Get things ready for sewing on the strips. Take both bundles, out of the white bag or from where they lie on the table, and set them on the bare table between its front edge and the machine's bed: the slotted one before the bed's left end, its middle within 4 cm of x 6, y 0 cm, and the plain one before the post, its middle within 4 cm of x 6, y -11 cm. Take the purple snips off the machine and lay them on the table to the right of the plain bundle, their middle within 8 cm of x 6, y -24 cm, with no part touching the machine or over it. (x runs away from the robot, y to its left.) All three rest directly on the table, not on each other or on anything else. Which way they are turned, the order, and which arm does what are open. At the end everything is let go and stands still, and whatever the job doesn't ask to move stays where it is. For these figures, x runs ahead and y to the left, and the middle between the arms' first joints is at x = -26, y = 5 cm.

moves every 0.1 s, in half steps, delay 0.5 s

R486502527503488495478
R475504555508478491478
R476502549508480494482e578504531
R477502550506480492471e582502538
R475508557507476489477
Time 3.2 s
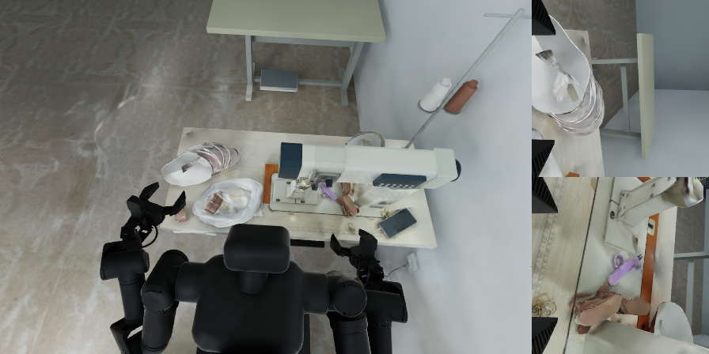C562 R584772335484559579598502519108e572721202 L417743372531530590595499468108e412755239

R481504549508482491483
R484504550508480491472
R482508562509474489477
R487504550506480492484
R491506549502492496493
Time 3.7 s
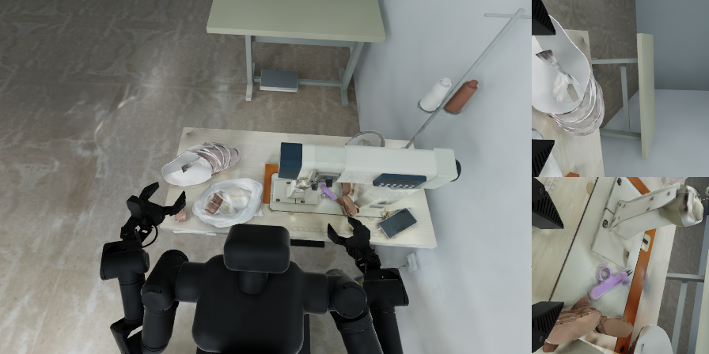C562 R579773346475556579594493535077e586724209 L417743372531530590595499468108e412755239

R492508562
R490504566
R493500542
R497500534
R500504534
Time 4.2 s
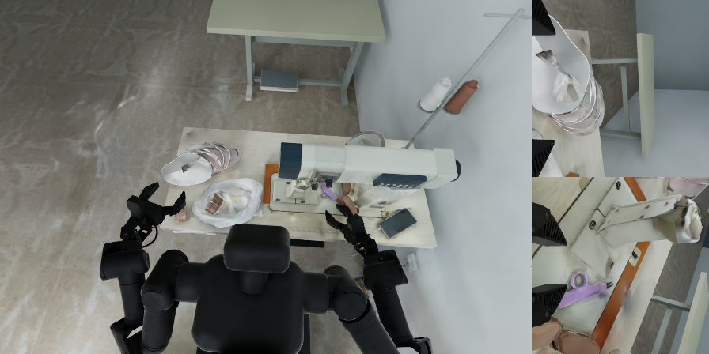C562 R575774359466554577586484549045e599729222 L417743372531530590595499468108e412755239

R500502534
R500502528
R501502523
R503502519
R502502514
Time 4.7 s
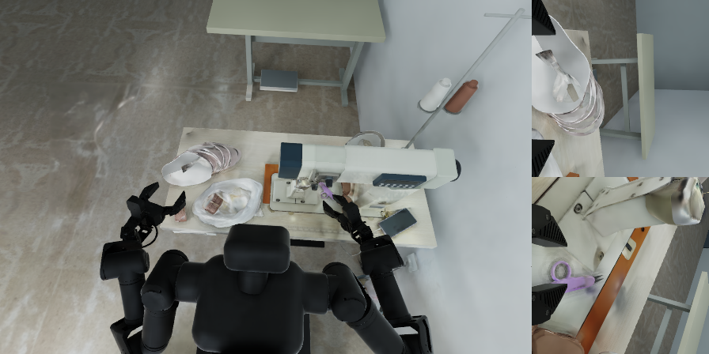C562 R574776371466554577585483550043e605734234 L417743372531530590595499468108e412755239

R500502513
R500502513
R502502514
R500502513
R499500506
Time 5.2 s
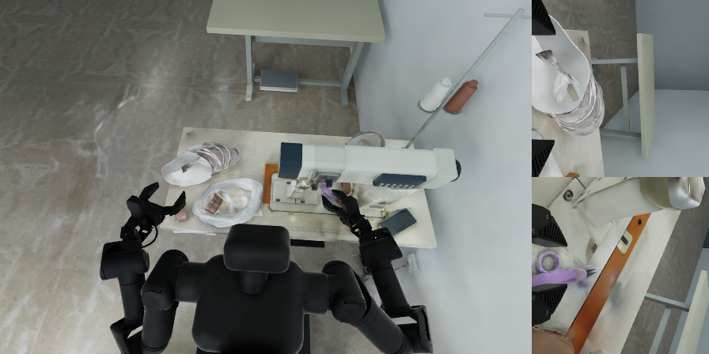C562 R574776377465554577585483550043e607737241 L417743372531530590595499468108e412755239

hold
hold
hold
R495508522
R491516539
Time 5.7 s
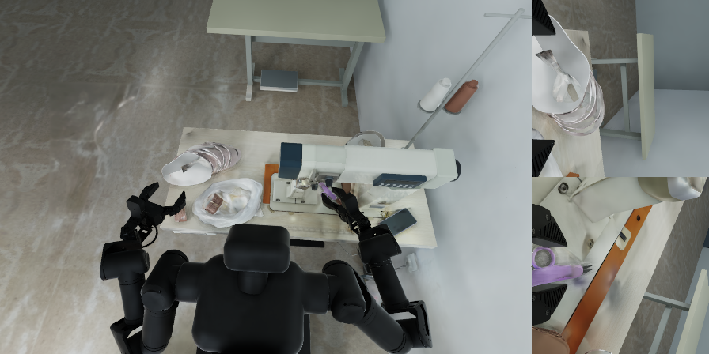C562 R574777380465554577585483550043e608738244 L417743372531530590595499468108e412755239

R489516540
R493508526
R497506521
R497510521
R495510519
R496508517
R496504514
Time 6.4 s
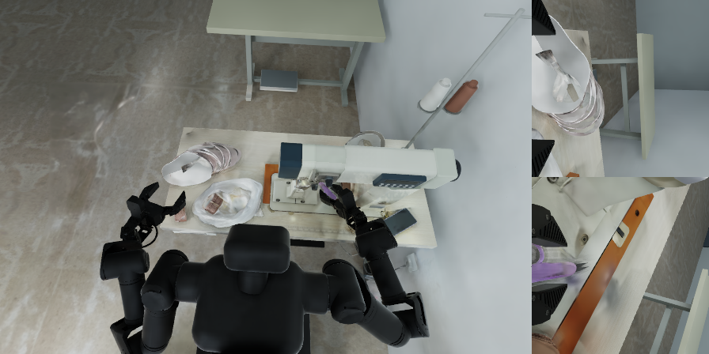C562 R572780386465554577585484550043e608740250 L417743372531530590595499468108e412755239

R497504513
R499506511
R501504507
R498502507500500500491
R498504507500500500491
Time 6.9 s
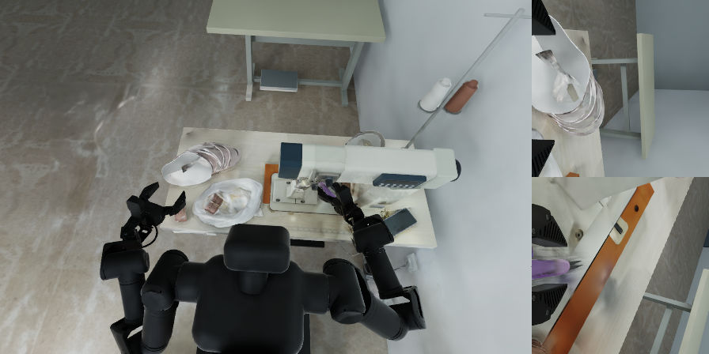C562 R571782390465554577585484550043e608741254 L417743372531530590595499468108e412755239

R499504506500500500460
R501502502500500500463
R501500502500500500475
R501500502500500500479
R500500500500500500479
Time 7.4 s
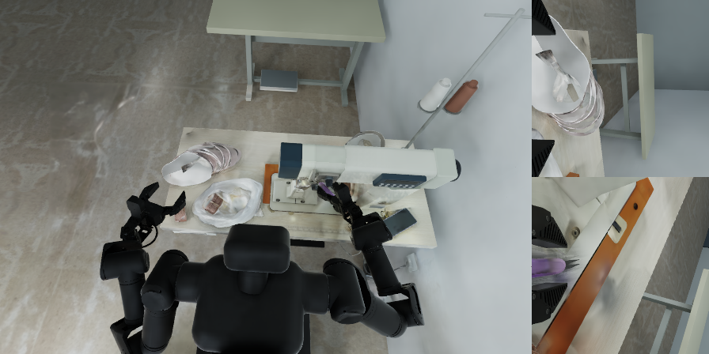C562 R570783392465554577585484550039e608742257 L417743372531530590595499468108e412755239

R500500500500500500479
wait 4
R498486473
R496472449
R498478457
R499492452500498500490
R497498434500496500490
R498502439497496500490
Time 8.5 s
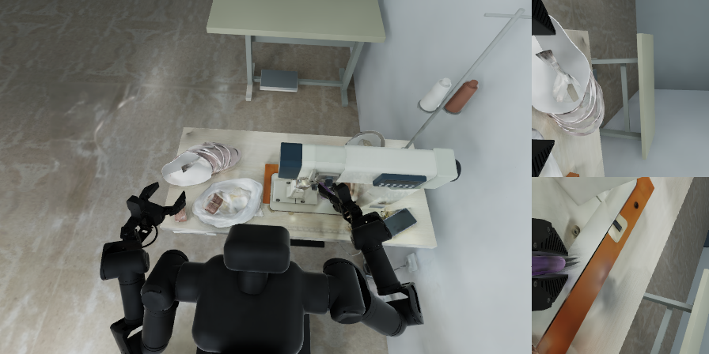C562 R571782392465554577585484550022e608742256 L417743372531530590595499468108e412755239

R500506448493484498490
R499504449493470498490
R506510445492466496490
R509514443489468496490
R508514441489468496490
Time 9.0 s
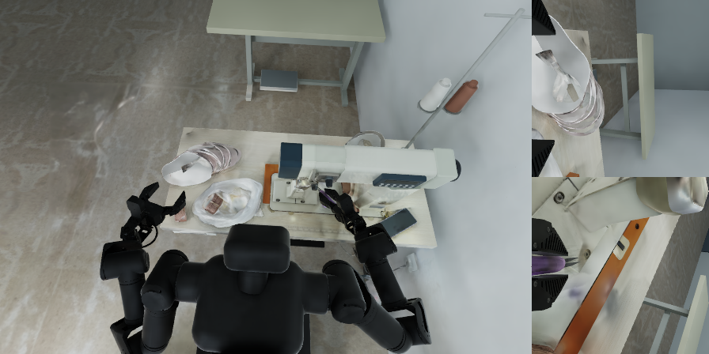C562 R570779378463554576584484552022e608737244 L417743372531530590595499468108e412755239

R508512444491470495490
R509510467495482497490
R504508473496484498490
R501510467495480497490
R504512471495480497490
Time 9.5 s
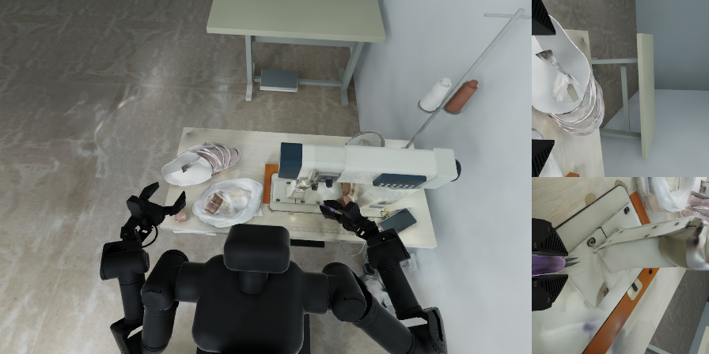C562 R568780364445559559566488574022e612728239 L417743372531530590595499468108e412755239

R504508483496488498490
R505512493
R501514494
R499516493
R499514496
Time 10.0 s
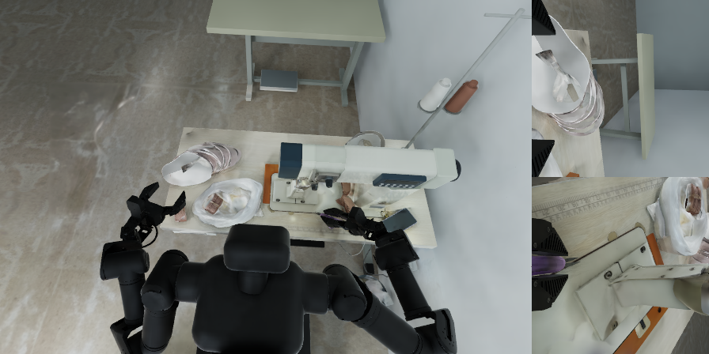C562 R568783354436563543550491586022e615723239 L417743372531530590595499468108e412755239

R500514497500498500490
R500512497
R500512497
R500508497
R499504498500500500521
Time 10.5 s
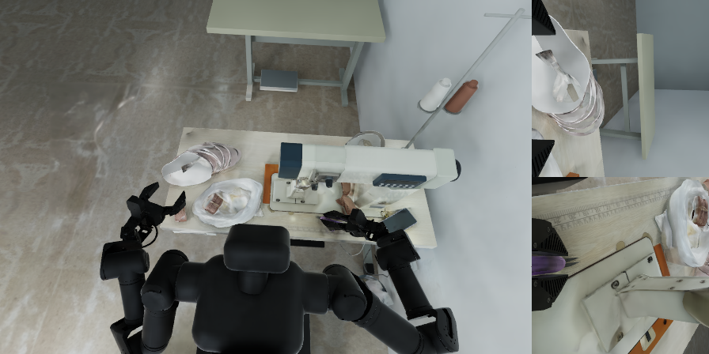C562 R569785352435565540546492588022e616722240 L417743372531530590595499468108e412755239

R500502500500500500521
R500500500500500500518
R500500500500500500507
hold
hold
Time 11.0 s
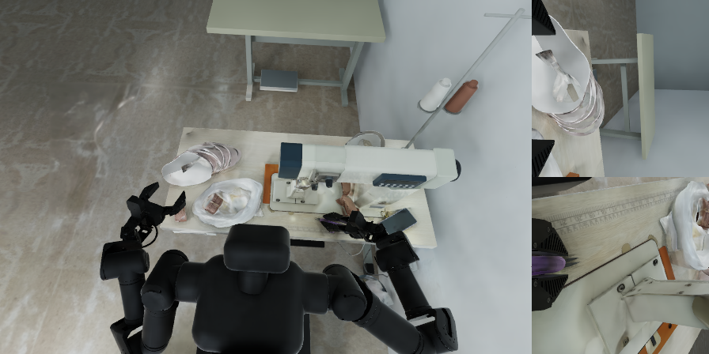C562 R569788351434565539545492589022e616722240 L417743372531530590595499468108e412755239

hold
hold
hold
hold
hold
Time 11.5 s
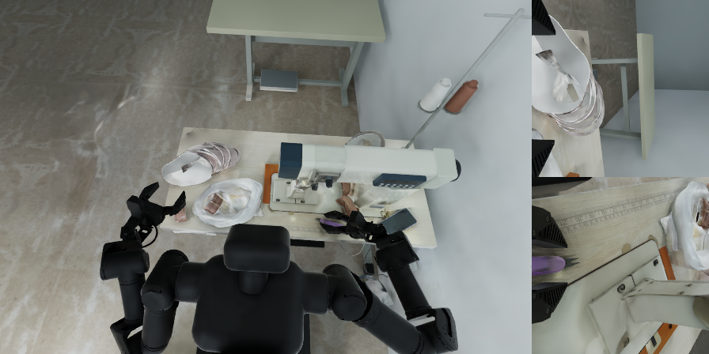C562 R569788351434565539545492589041e616722239 L417743372531530590595499468108e412755239

hold
R512472495 L500516487490490501493
R524446491 L499530474480480501493
R522452492 L502522477484486500494
R534462487 L502516480486486502490e488488489
R547462479 L498524478481480503492e487494497
R551462483 L498526476483484504494
R529480491 L499526477481482503491
R509494498 L500532472477476501493
L498526470477474501488e480518554
L491534468476472502491e430468491
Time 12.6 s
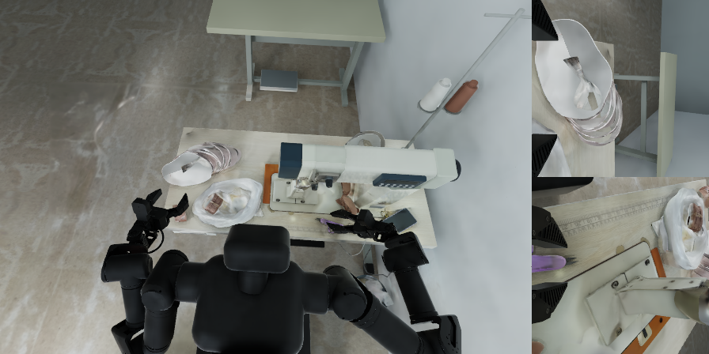C562 R575778348434565539545492589041e615720236 L416749367518543588598495483098e414756239

L487548456470470502487e413440453
L495558447466470500491e418432443
L496562446467474499494e436438452
L503546463477488498500e462460470
L508530478486494499492
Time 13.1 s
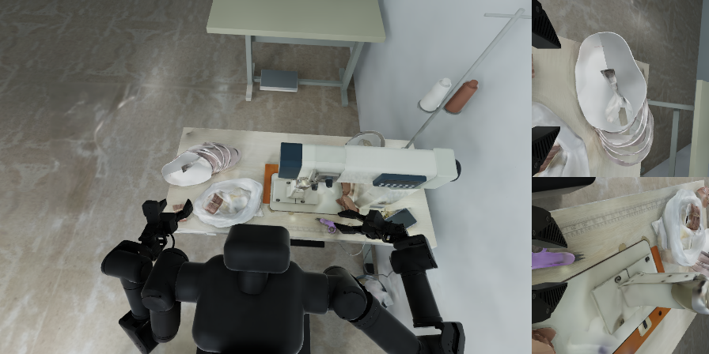C562 R580774347435565539545492589041e615719233 L417757361502558581600495501085e415760247

L502520483490492501493
L506518485492494499494
L504514489492494499500
L502512490493496498500
L504512492494496499500
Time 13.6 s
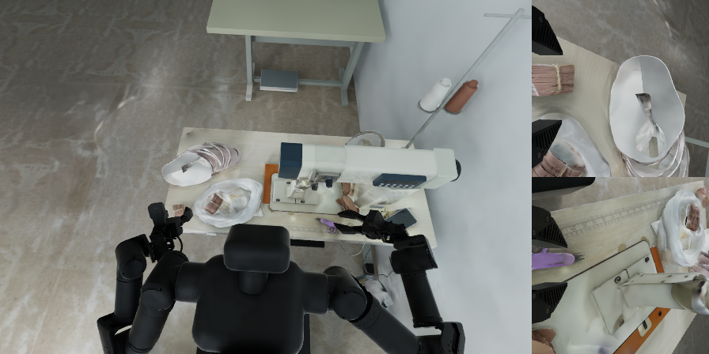C562 R580774347434565539545492589041e615719233 L416766353488572568598498520073e401750239

L501512492494494499500
L505512491494496499500e485486494
L502510493e484482493
L503506495
hold
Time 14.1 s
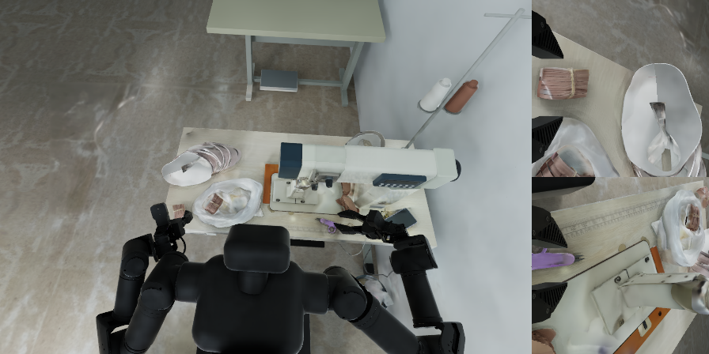C562 R580774347434565539545492589041e615719233 L416770350484577562597500526067e399748239

hold
hold
hold
L491522518500504500500
L483542533500510500500
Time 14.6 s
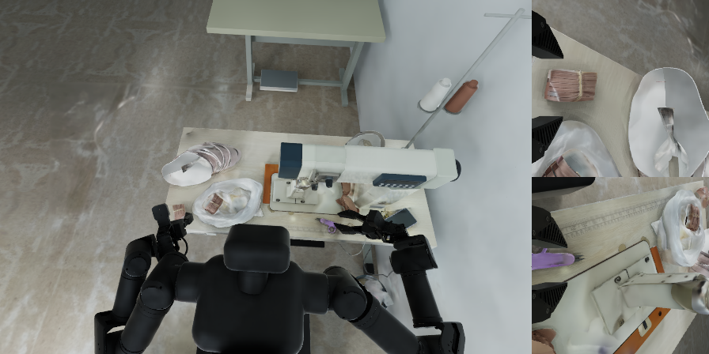C562 R580774347434565539545492589041e615719233 L416772348482578559596500528067e397746238

L483538527499508498500
L490530522
L494530524
L497528521
L500522516
L500518513
L501516510
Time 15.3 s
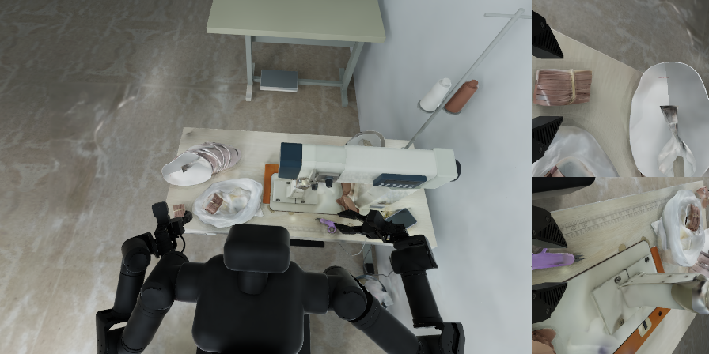C562 R580774347434565539545492589041e615719233 L413778353485578560597500524067e398748240

L499514508
L499514508
L499512508
L499512508
L499510506
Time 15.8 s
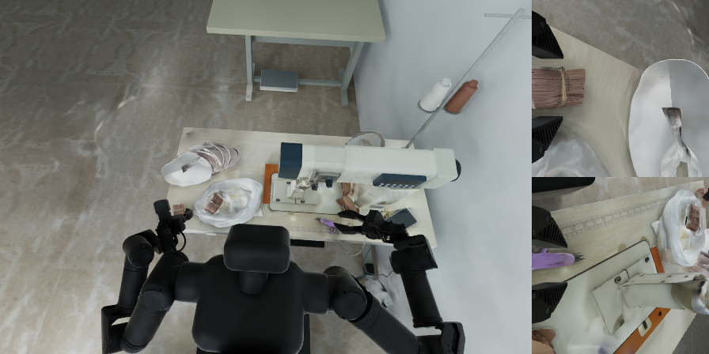C562 R580774347434565539545492589041e615719233 L412784358485578560597500524067e399750243

L500506503500500500460
L501502502500500500460
L500500500500500500460
L500500500499500498460
L500500500499500498460
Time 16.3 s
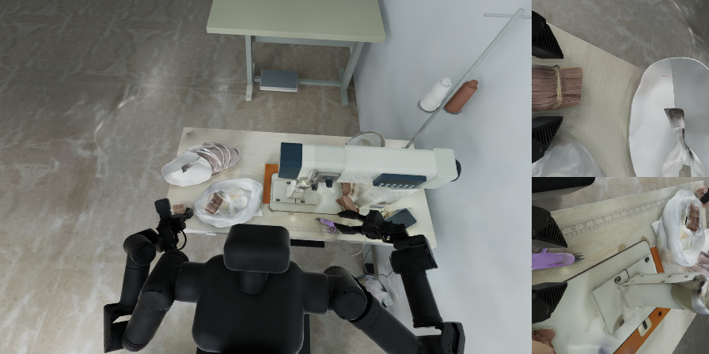C562 R580774347434565539545492589041e615719233 L412787360485578560597500523067e399751244

L500502500500500500460
hold
hold
hold
hold
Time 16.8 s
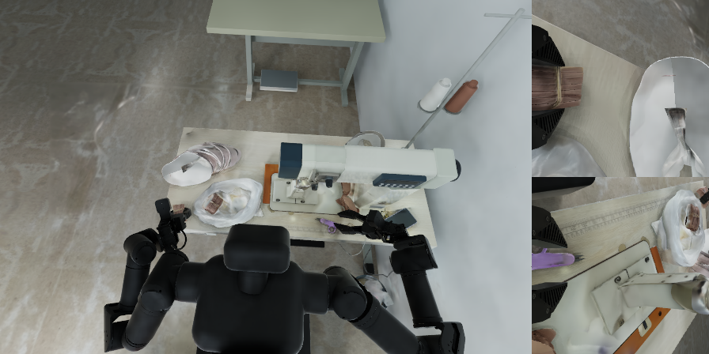C562 R580774347434565539545492589041e615719233 L412787360485579560597500524046e399752245

L500468500
L500434500
L515418506503504503490
L539422504504510502490
L561448501503518500490
L568472500501522502490e451464528
L574482498500524500490e449462530
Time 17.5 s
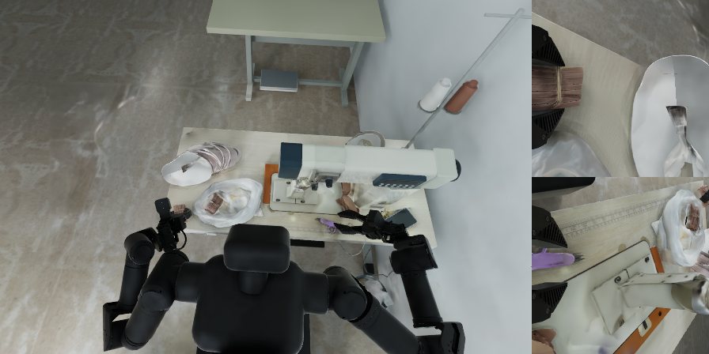C562 R580774347434565539545492589041e615719233 L413784359486580559597500523046e397751246

L575486492500524500490
L574488495502522499490
L574486495502522499490
L547490497502514499490e467468533
L547492500503512500490e464462538
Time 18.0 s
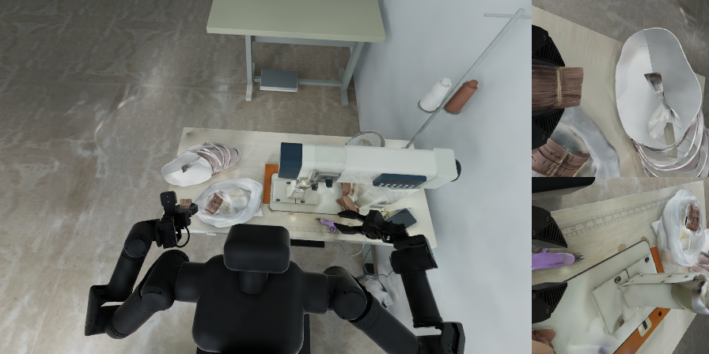C562 R580774347434565539545492589041e615719233 L425770359493579561599501510046e385745255

L560496494500518503490
L576494491500522500490
L548492499502512499490
L548494499502514499490e484476550
L563496497500520500490e484472568
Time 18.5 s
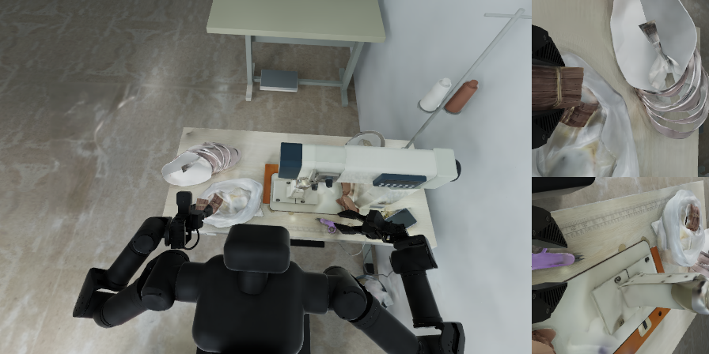C562 R580774347434565539545492589041e615719233 L441767358504579562600500493046e378739265

L573498494500524500490
L546496498502514499490
L547498497502514499490
L563500497501518502490e526518559
L576500494500522500490e534522568
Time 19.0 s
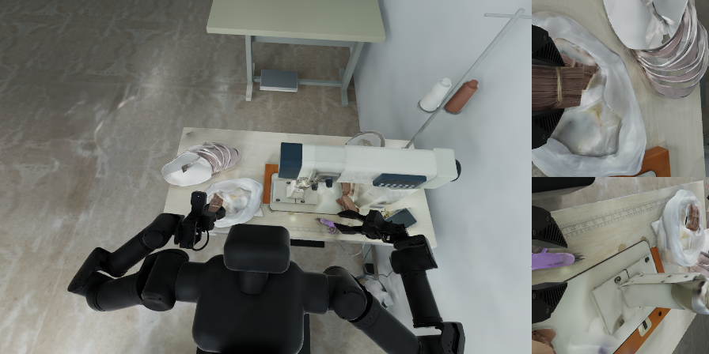C562 R580774347434565539545492589041e615719233 L456767356513579560598500478046e374735278

L548498499502514499490
L548502499502514499490
L561504498500518500490
L574504495500522500490e542516559
L546500498502514499490e516494544
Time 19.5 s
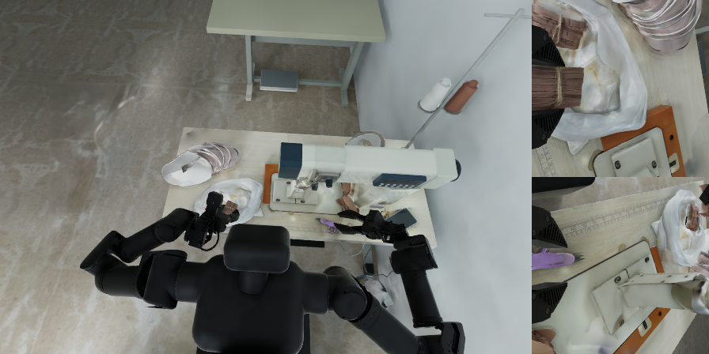C562 R580774347434565539545492589041e615719233 L471767354523579557593501463046e377737292

L544502500502514499490
L560508500501518502490
L574508495500522500490
L546504498500512500490e521492540
L544506500502510499490e519488539
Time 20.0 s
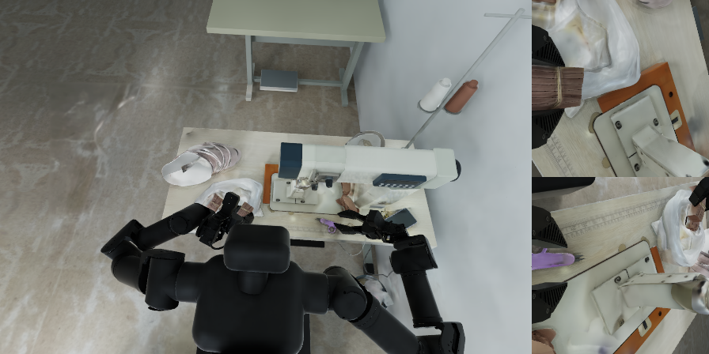C562 R580774347434565539545492589041e615719233 L486768353532579553586500449046e387743304

L560510500503514500490
L573512494500518500490
L544506500500510500490
L543508501500508500490
L560514500500514500490e541492536
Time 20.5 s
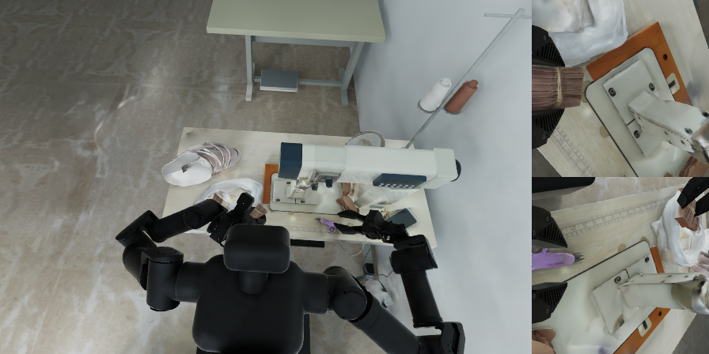C562 R580774347434565539545492589041e615719233 L500770351539579548578500437046e395744313

L571516495500518500490e547490541
L541508502503508500490
L544510500501510502490
L561514498500514500490
L571516498500516500490
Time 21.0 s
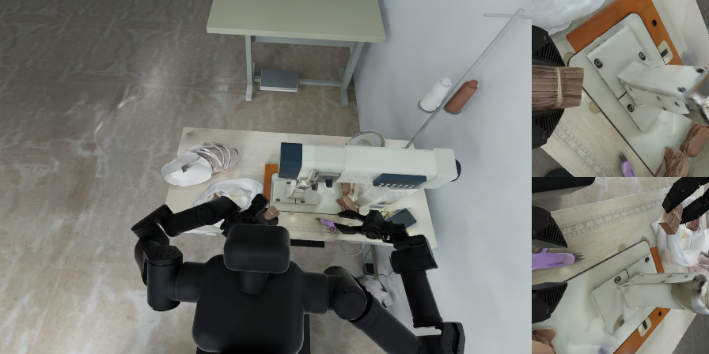C562 R580774347434565539545492589041e615719233 L514773350544579543570500428046e405746320

L541512499500510500490
L537514500500508500490
L543520501500510500490
L544518497500510500490
L533516501503508500490
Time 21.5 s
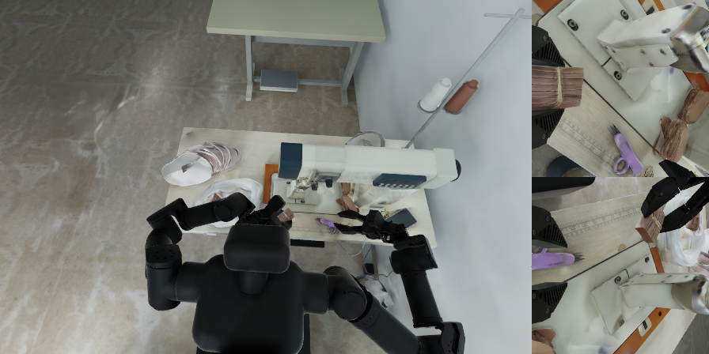C562 R580774347434565539545492589041e615719233 L529776349549579537560500420046e416746327

L526510499502506499490
L516514500
L510516502
L508516501
L508512501e504496505
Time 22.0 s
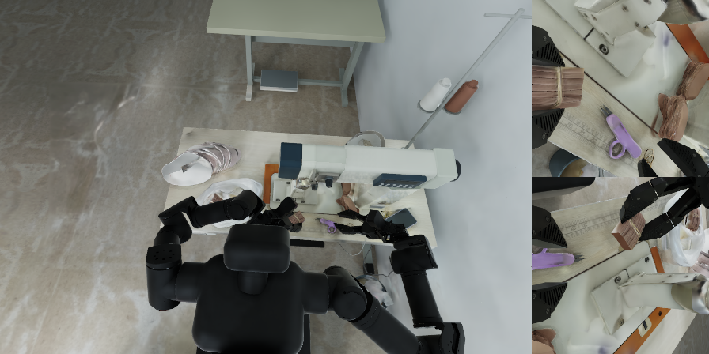C562 R580774347434565539545492589041e615719233 L540781348552579533553500415045e425746329

L507510499e502494506
L505510503
L504512505
L503508503
L503502500500500500522
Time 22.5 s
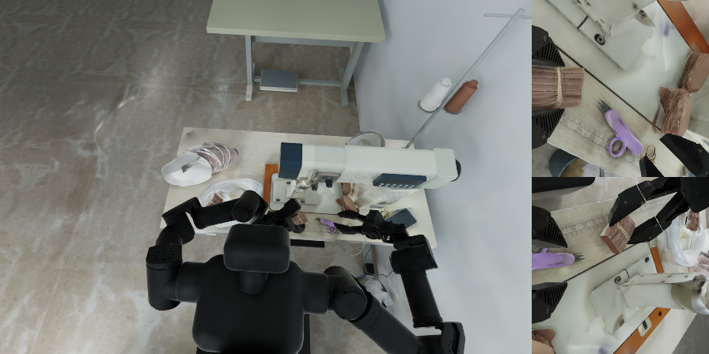C562 R580774347434565539545492589041e615719233 L543784348553578532551500414045e427747329

L503500500500500500522
L501500502500500500519
L501498502500500500508
hold
hold
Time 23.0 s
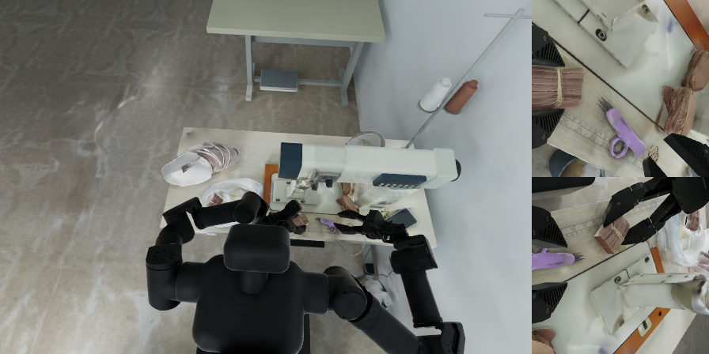C562 R580774347434565539545492589041e615719233 L544787348553578532551500414046e427746329

hold
hold
hold
hold
hold
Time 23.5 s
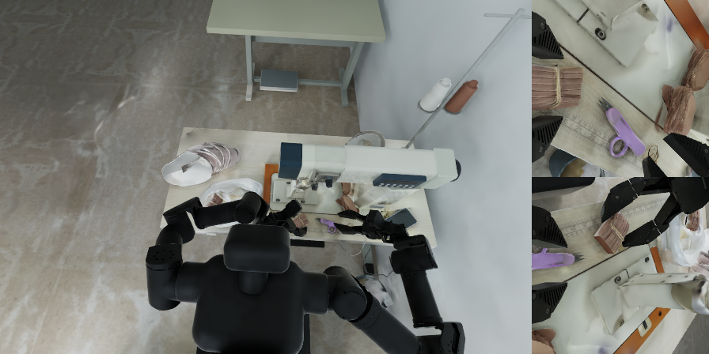C562 R580774347434565539545492589041e615719233 L544787348553579532551500414066e427746330

hold
L486468493
L472436485
L451420491501492502500
L432424494499486506500
L432442497499486506500
L436456501501488504500
L440466500499488506500e447456518
L437474506499486506500e442448518
L430484509501488507500
L431490508499488506500
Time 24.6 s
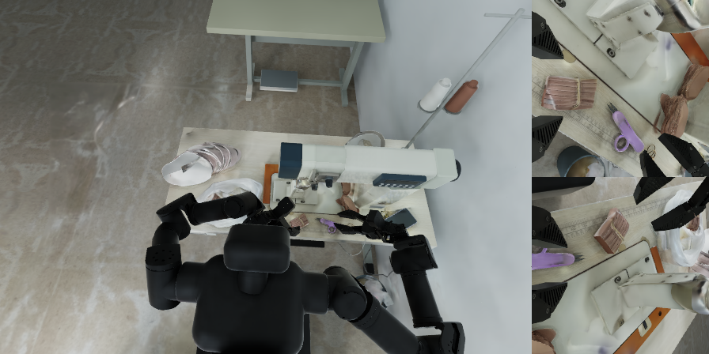C562 R580774347434565539545492589041e615719233 L532772345548581533556501417066e422742332

L434492511499486506500
L431496514498486507500e435450494
L432500512498486507500e434442493
L429500518501488507500
L429506512499490506500
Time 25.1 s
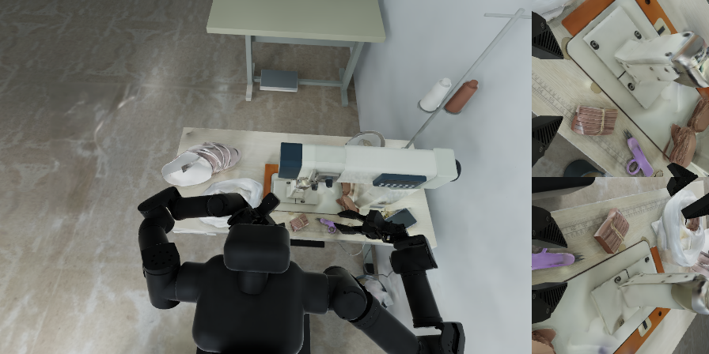C562 R580774347434565539545492589041e615719233 L515766345539584537565503424066e409733333

L432504515499488506500
L433504514497488505500e444452471
L432506515498488504500e442446468
L430504519499490506500
L432506518499490506500
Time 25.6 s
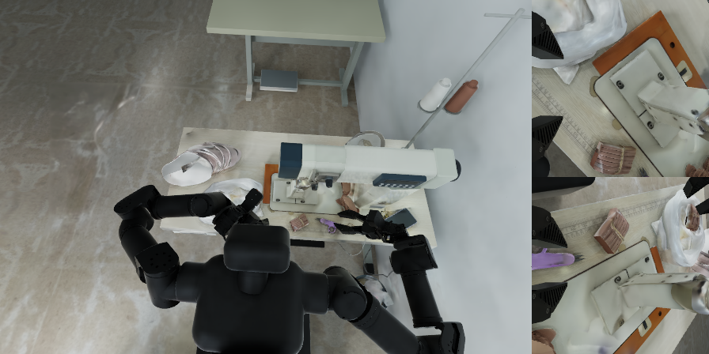C562 R580774347434565539545492589041e615719233 L498766349529587540574506433066e394724330

L430506519499488506500
L433506520499490506500
L433508520499490506500
L431508521499488506500
L437506519498490504500
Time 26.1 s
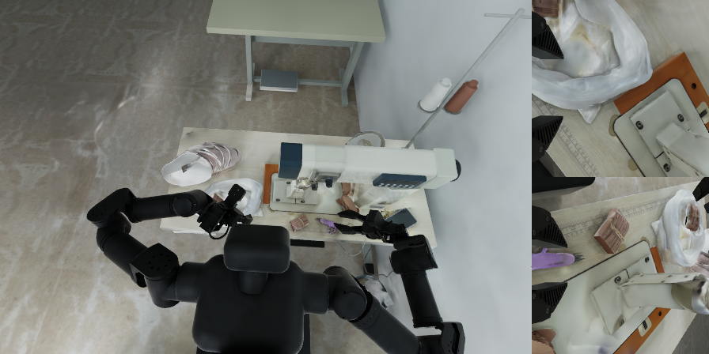C562 R580774347434565539545492589041e615719233 L480767353521589541580508440066e381714321

L459504513500494503500
L466504513500494503500
L468504509500496503500
L465504511500496503500
L474504509500496503500
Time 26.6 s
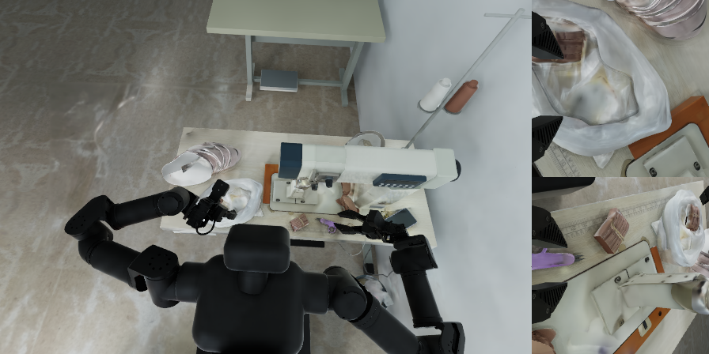C562 R580774347434565539545492589041e615719233 L463769358513590541585512448066e372708311

L478502508
L482502507500498500500
L484502506498496501500
L484502506
L485502504
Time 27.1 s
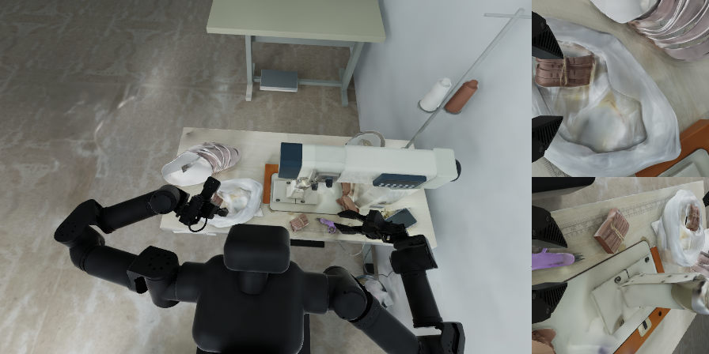C562 R580774347434565539545492589041e615719233 L455770360509591541586513451066e369705306

L484500506501498502500
L490500503
L496500501
hold
hold
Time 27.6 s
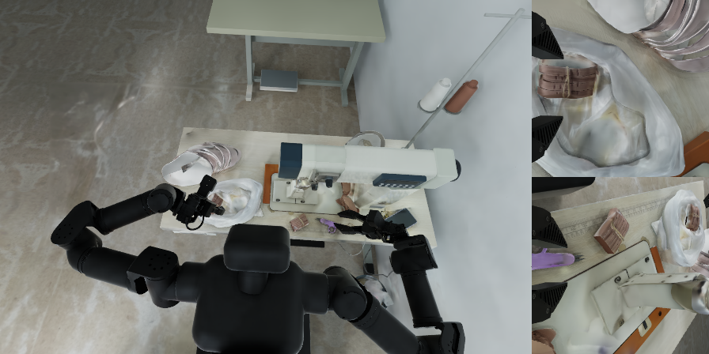C562 R580774347434565539545492589041e615719233 L451771361508591540587513453066e368704304

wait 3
L499524511500502500500
L500544518500506500500
L501542507
L501534504
L502532509
L504530507
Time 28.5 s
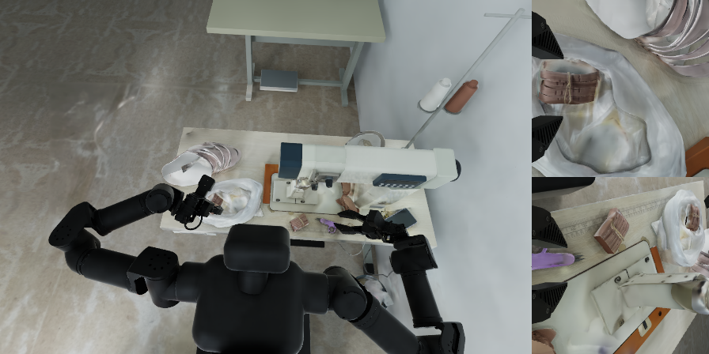C562 R580774347434565539545492589041e615719233 L449772363507591542588515454066e367704303

L505524506
L504520505
L503518503
L503516503
L503516503
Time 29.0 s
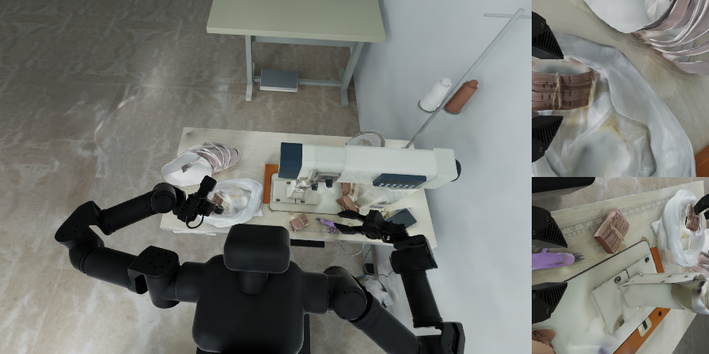C562 R580774347434565539545492589041e615719233 L449780366507591542586515452066e369707305

L503516503
L503514500
L503510500499500498460
L502506499500500500460
L500504497498500501460
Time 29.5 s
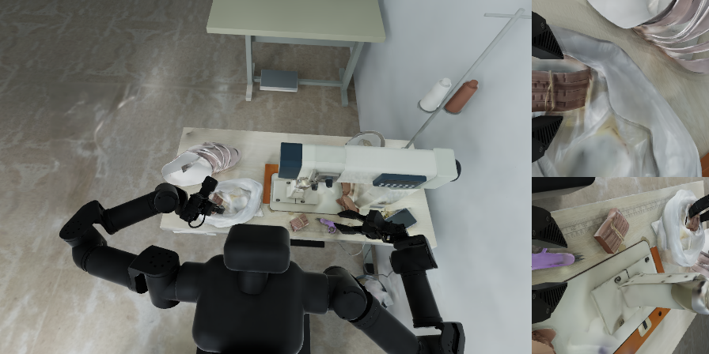C562 R580774347434565539545492589041e615719233 L449784368507591541586515452066e370709306

L500502497498500501460
L502502496499500498460
L502502496499502498460
hold
hold
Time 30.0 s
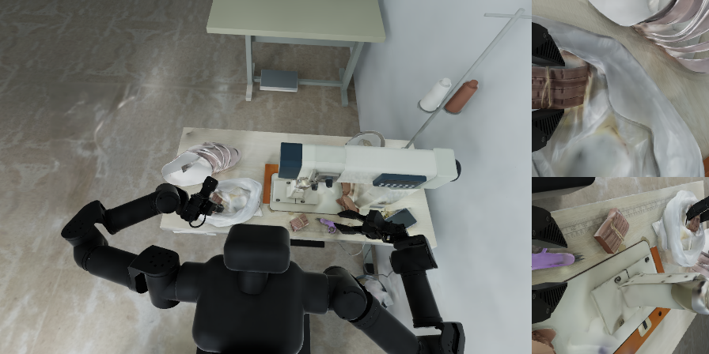C562 R580774347434565539545492589041e615719233 L449786369507591542587515452050e370709307

hold
hold
L503490500
L506480501
L515450503
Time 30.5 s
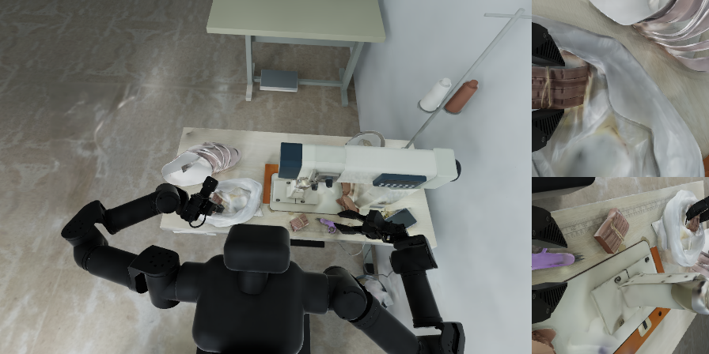C562 R580774347434565539545492589041e615719233 L450786369508591541587514452050e370709307

L525426505
L538422505504508499490
L546430498504516499490
L556448489504526499490
L564462486504532499490
L546476490502522499490
L549480493502520499490
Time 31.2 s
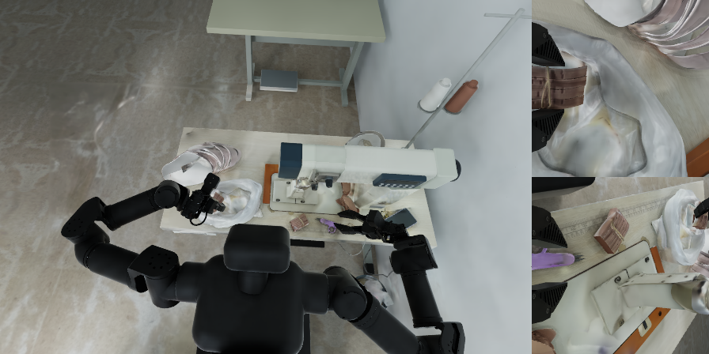C562 R580774347434565539545492589041e615719233 L453777367508592539586514451050e371708310

L561484488502526499490
L551488489502522499490
L546490490500524500490
L558490485500532500490
L571492485502534499490e553514547
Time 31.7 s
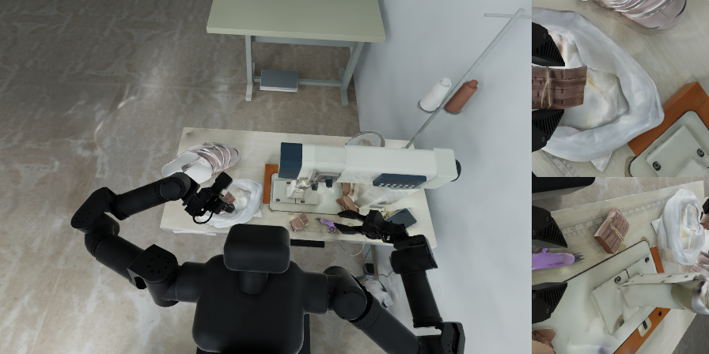C562 R580774347434565539545492589041e615719233 L466767363516591538573514434050e377708319

L571494485502534499490
L546494493502520499490
L545496494502520499490
L558500488502532499490
L571508482500534497490e555502535
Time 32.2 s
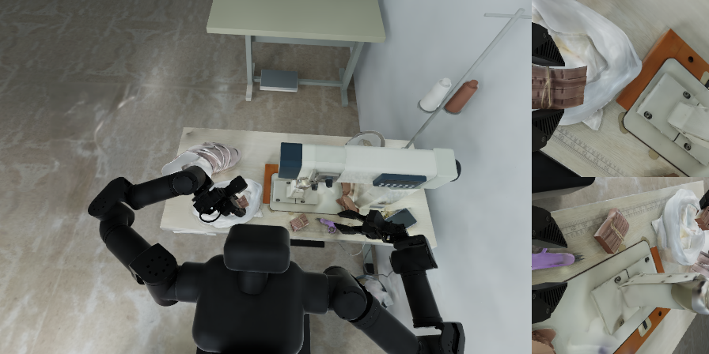C562 R580774347434565539545492589041e615719233 L480765358525591532553514417050e386710329

L569514486500530497490e554502530
L548510491502522499490
L544520490500520500490
L552534490500522500490e543524511
L558536482499522498490e537516510
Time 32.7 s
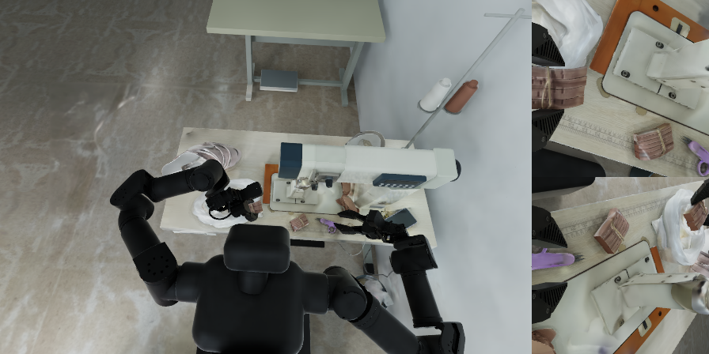C562 R580774347434565539545492589041e615719233 L495766354533591524529514405050e399713338

L545538486499520498490
L537536488499518498490
L529534488499514498490e506480508
L525526489499512498490e505468512
L511516501503506500490
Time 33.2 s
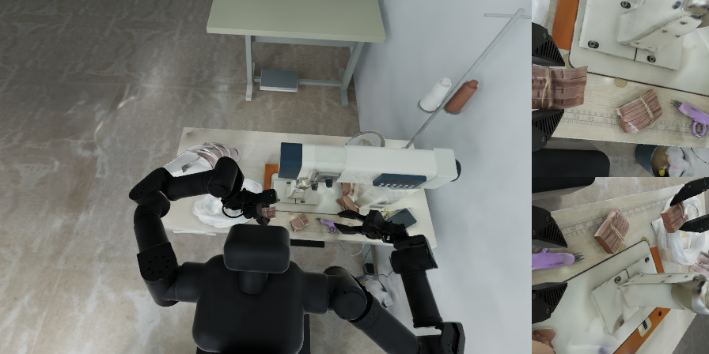C562 R580774347434565539545492589041e615719233 L508773352537591517508515401050e410717342

L507514502
L510512502e502484506
L510514499e502480506
L504512505
L507510502
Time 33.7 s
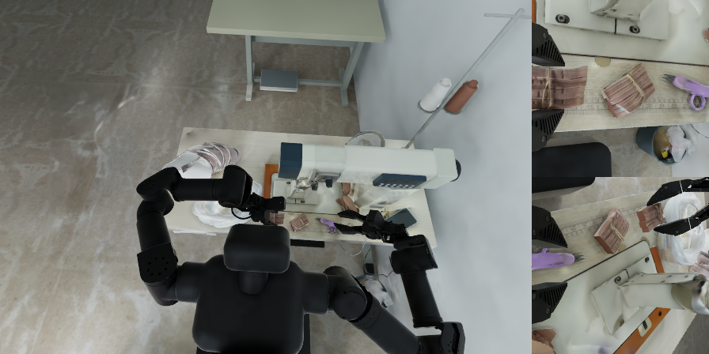C562 R580774347434565539545492589041e615719233 L516782349540591511495514401050e414715344

L510508502
L510510499
L507506499e504488505
L506502501499500498518e501486504
L501502502500502500518
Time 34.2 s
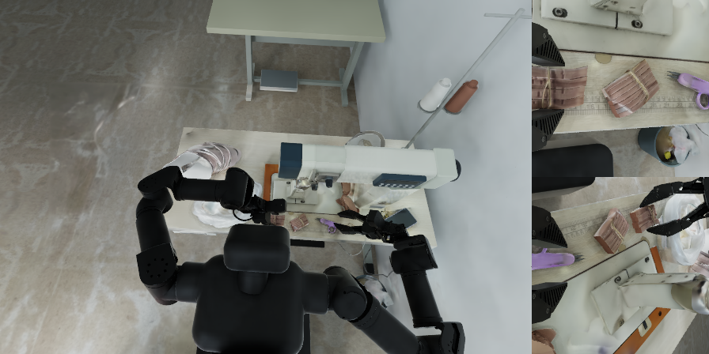C562 R580774347434565539545492589041e615719233 L517786349540591511494514401050e414713345

L500502500500500500515
L504496502500500500507
L506496501
L504496502
hold
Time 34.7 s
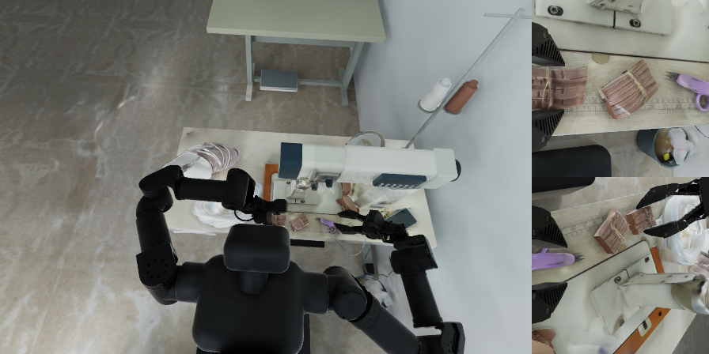C562 R580774347434565539545492589041e615719233 L518787349540591511494514401055e415712345

hold
hold
hold
hold
hold
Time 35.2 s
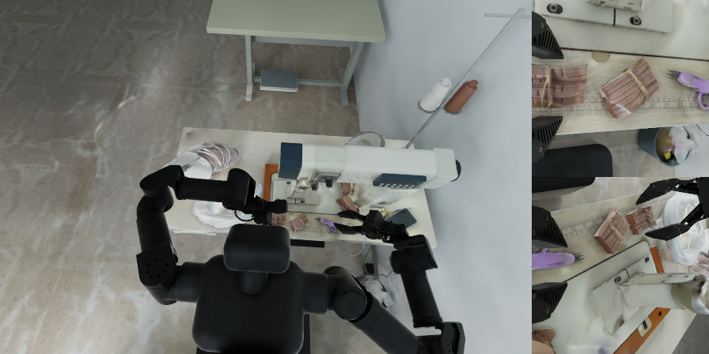C562 R580774347434565539545492589041e615719233 L518787349540591511494514401066e415712346

L493474498
L483448496
L478432502
L472434500
L463434500
L456434500e453442487
L474460503e468458490
L492488506
L497504497
hold
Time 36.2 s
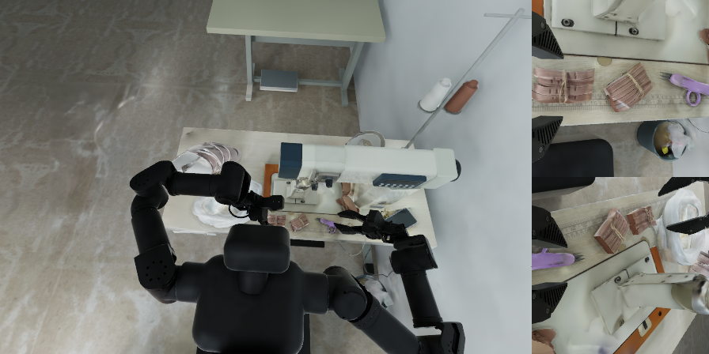C562 R580774347434565539545492589041e615719233 L513774347540591510494513401066e411706345

hold
hold
hold
hold
hold
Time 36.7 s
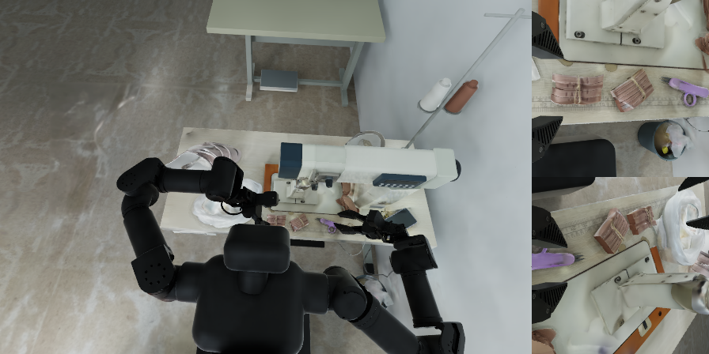C562 R580774347434565539545492589041e615719233 L508767348540591511494514401066e406699344

hold
hold
hold
hold
hold
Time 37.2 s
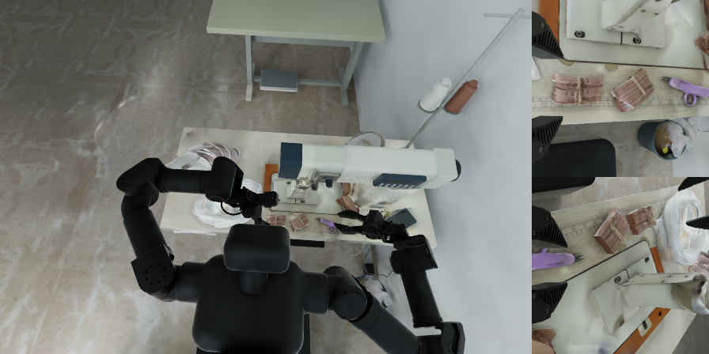C562 R580774347434565539545492589041e615719233 L508767348540591511494514401066e406699344

hold
hold
hold
hold
hold
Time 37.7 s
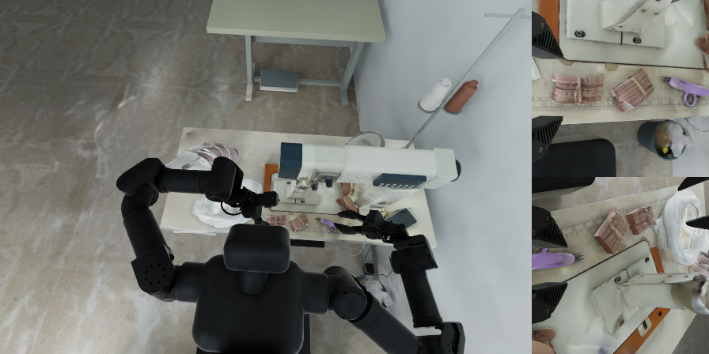C562 R580774347434565539545492589041e615719233 L508768348540591511494514401066e406699344

done
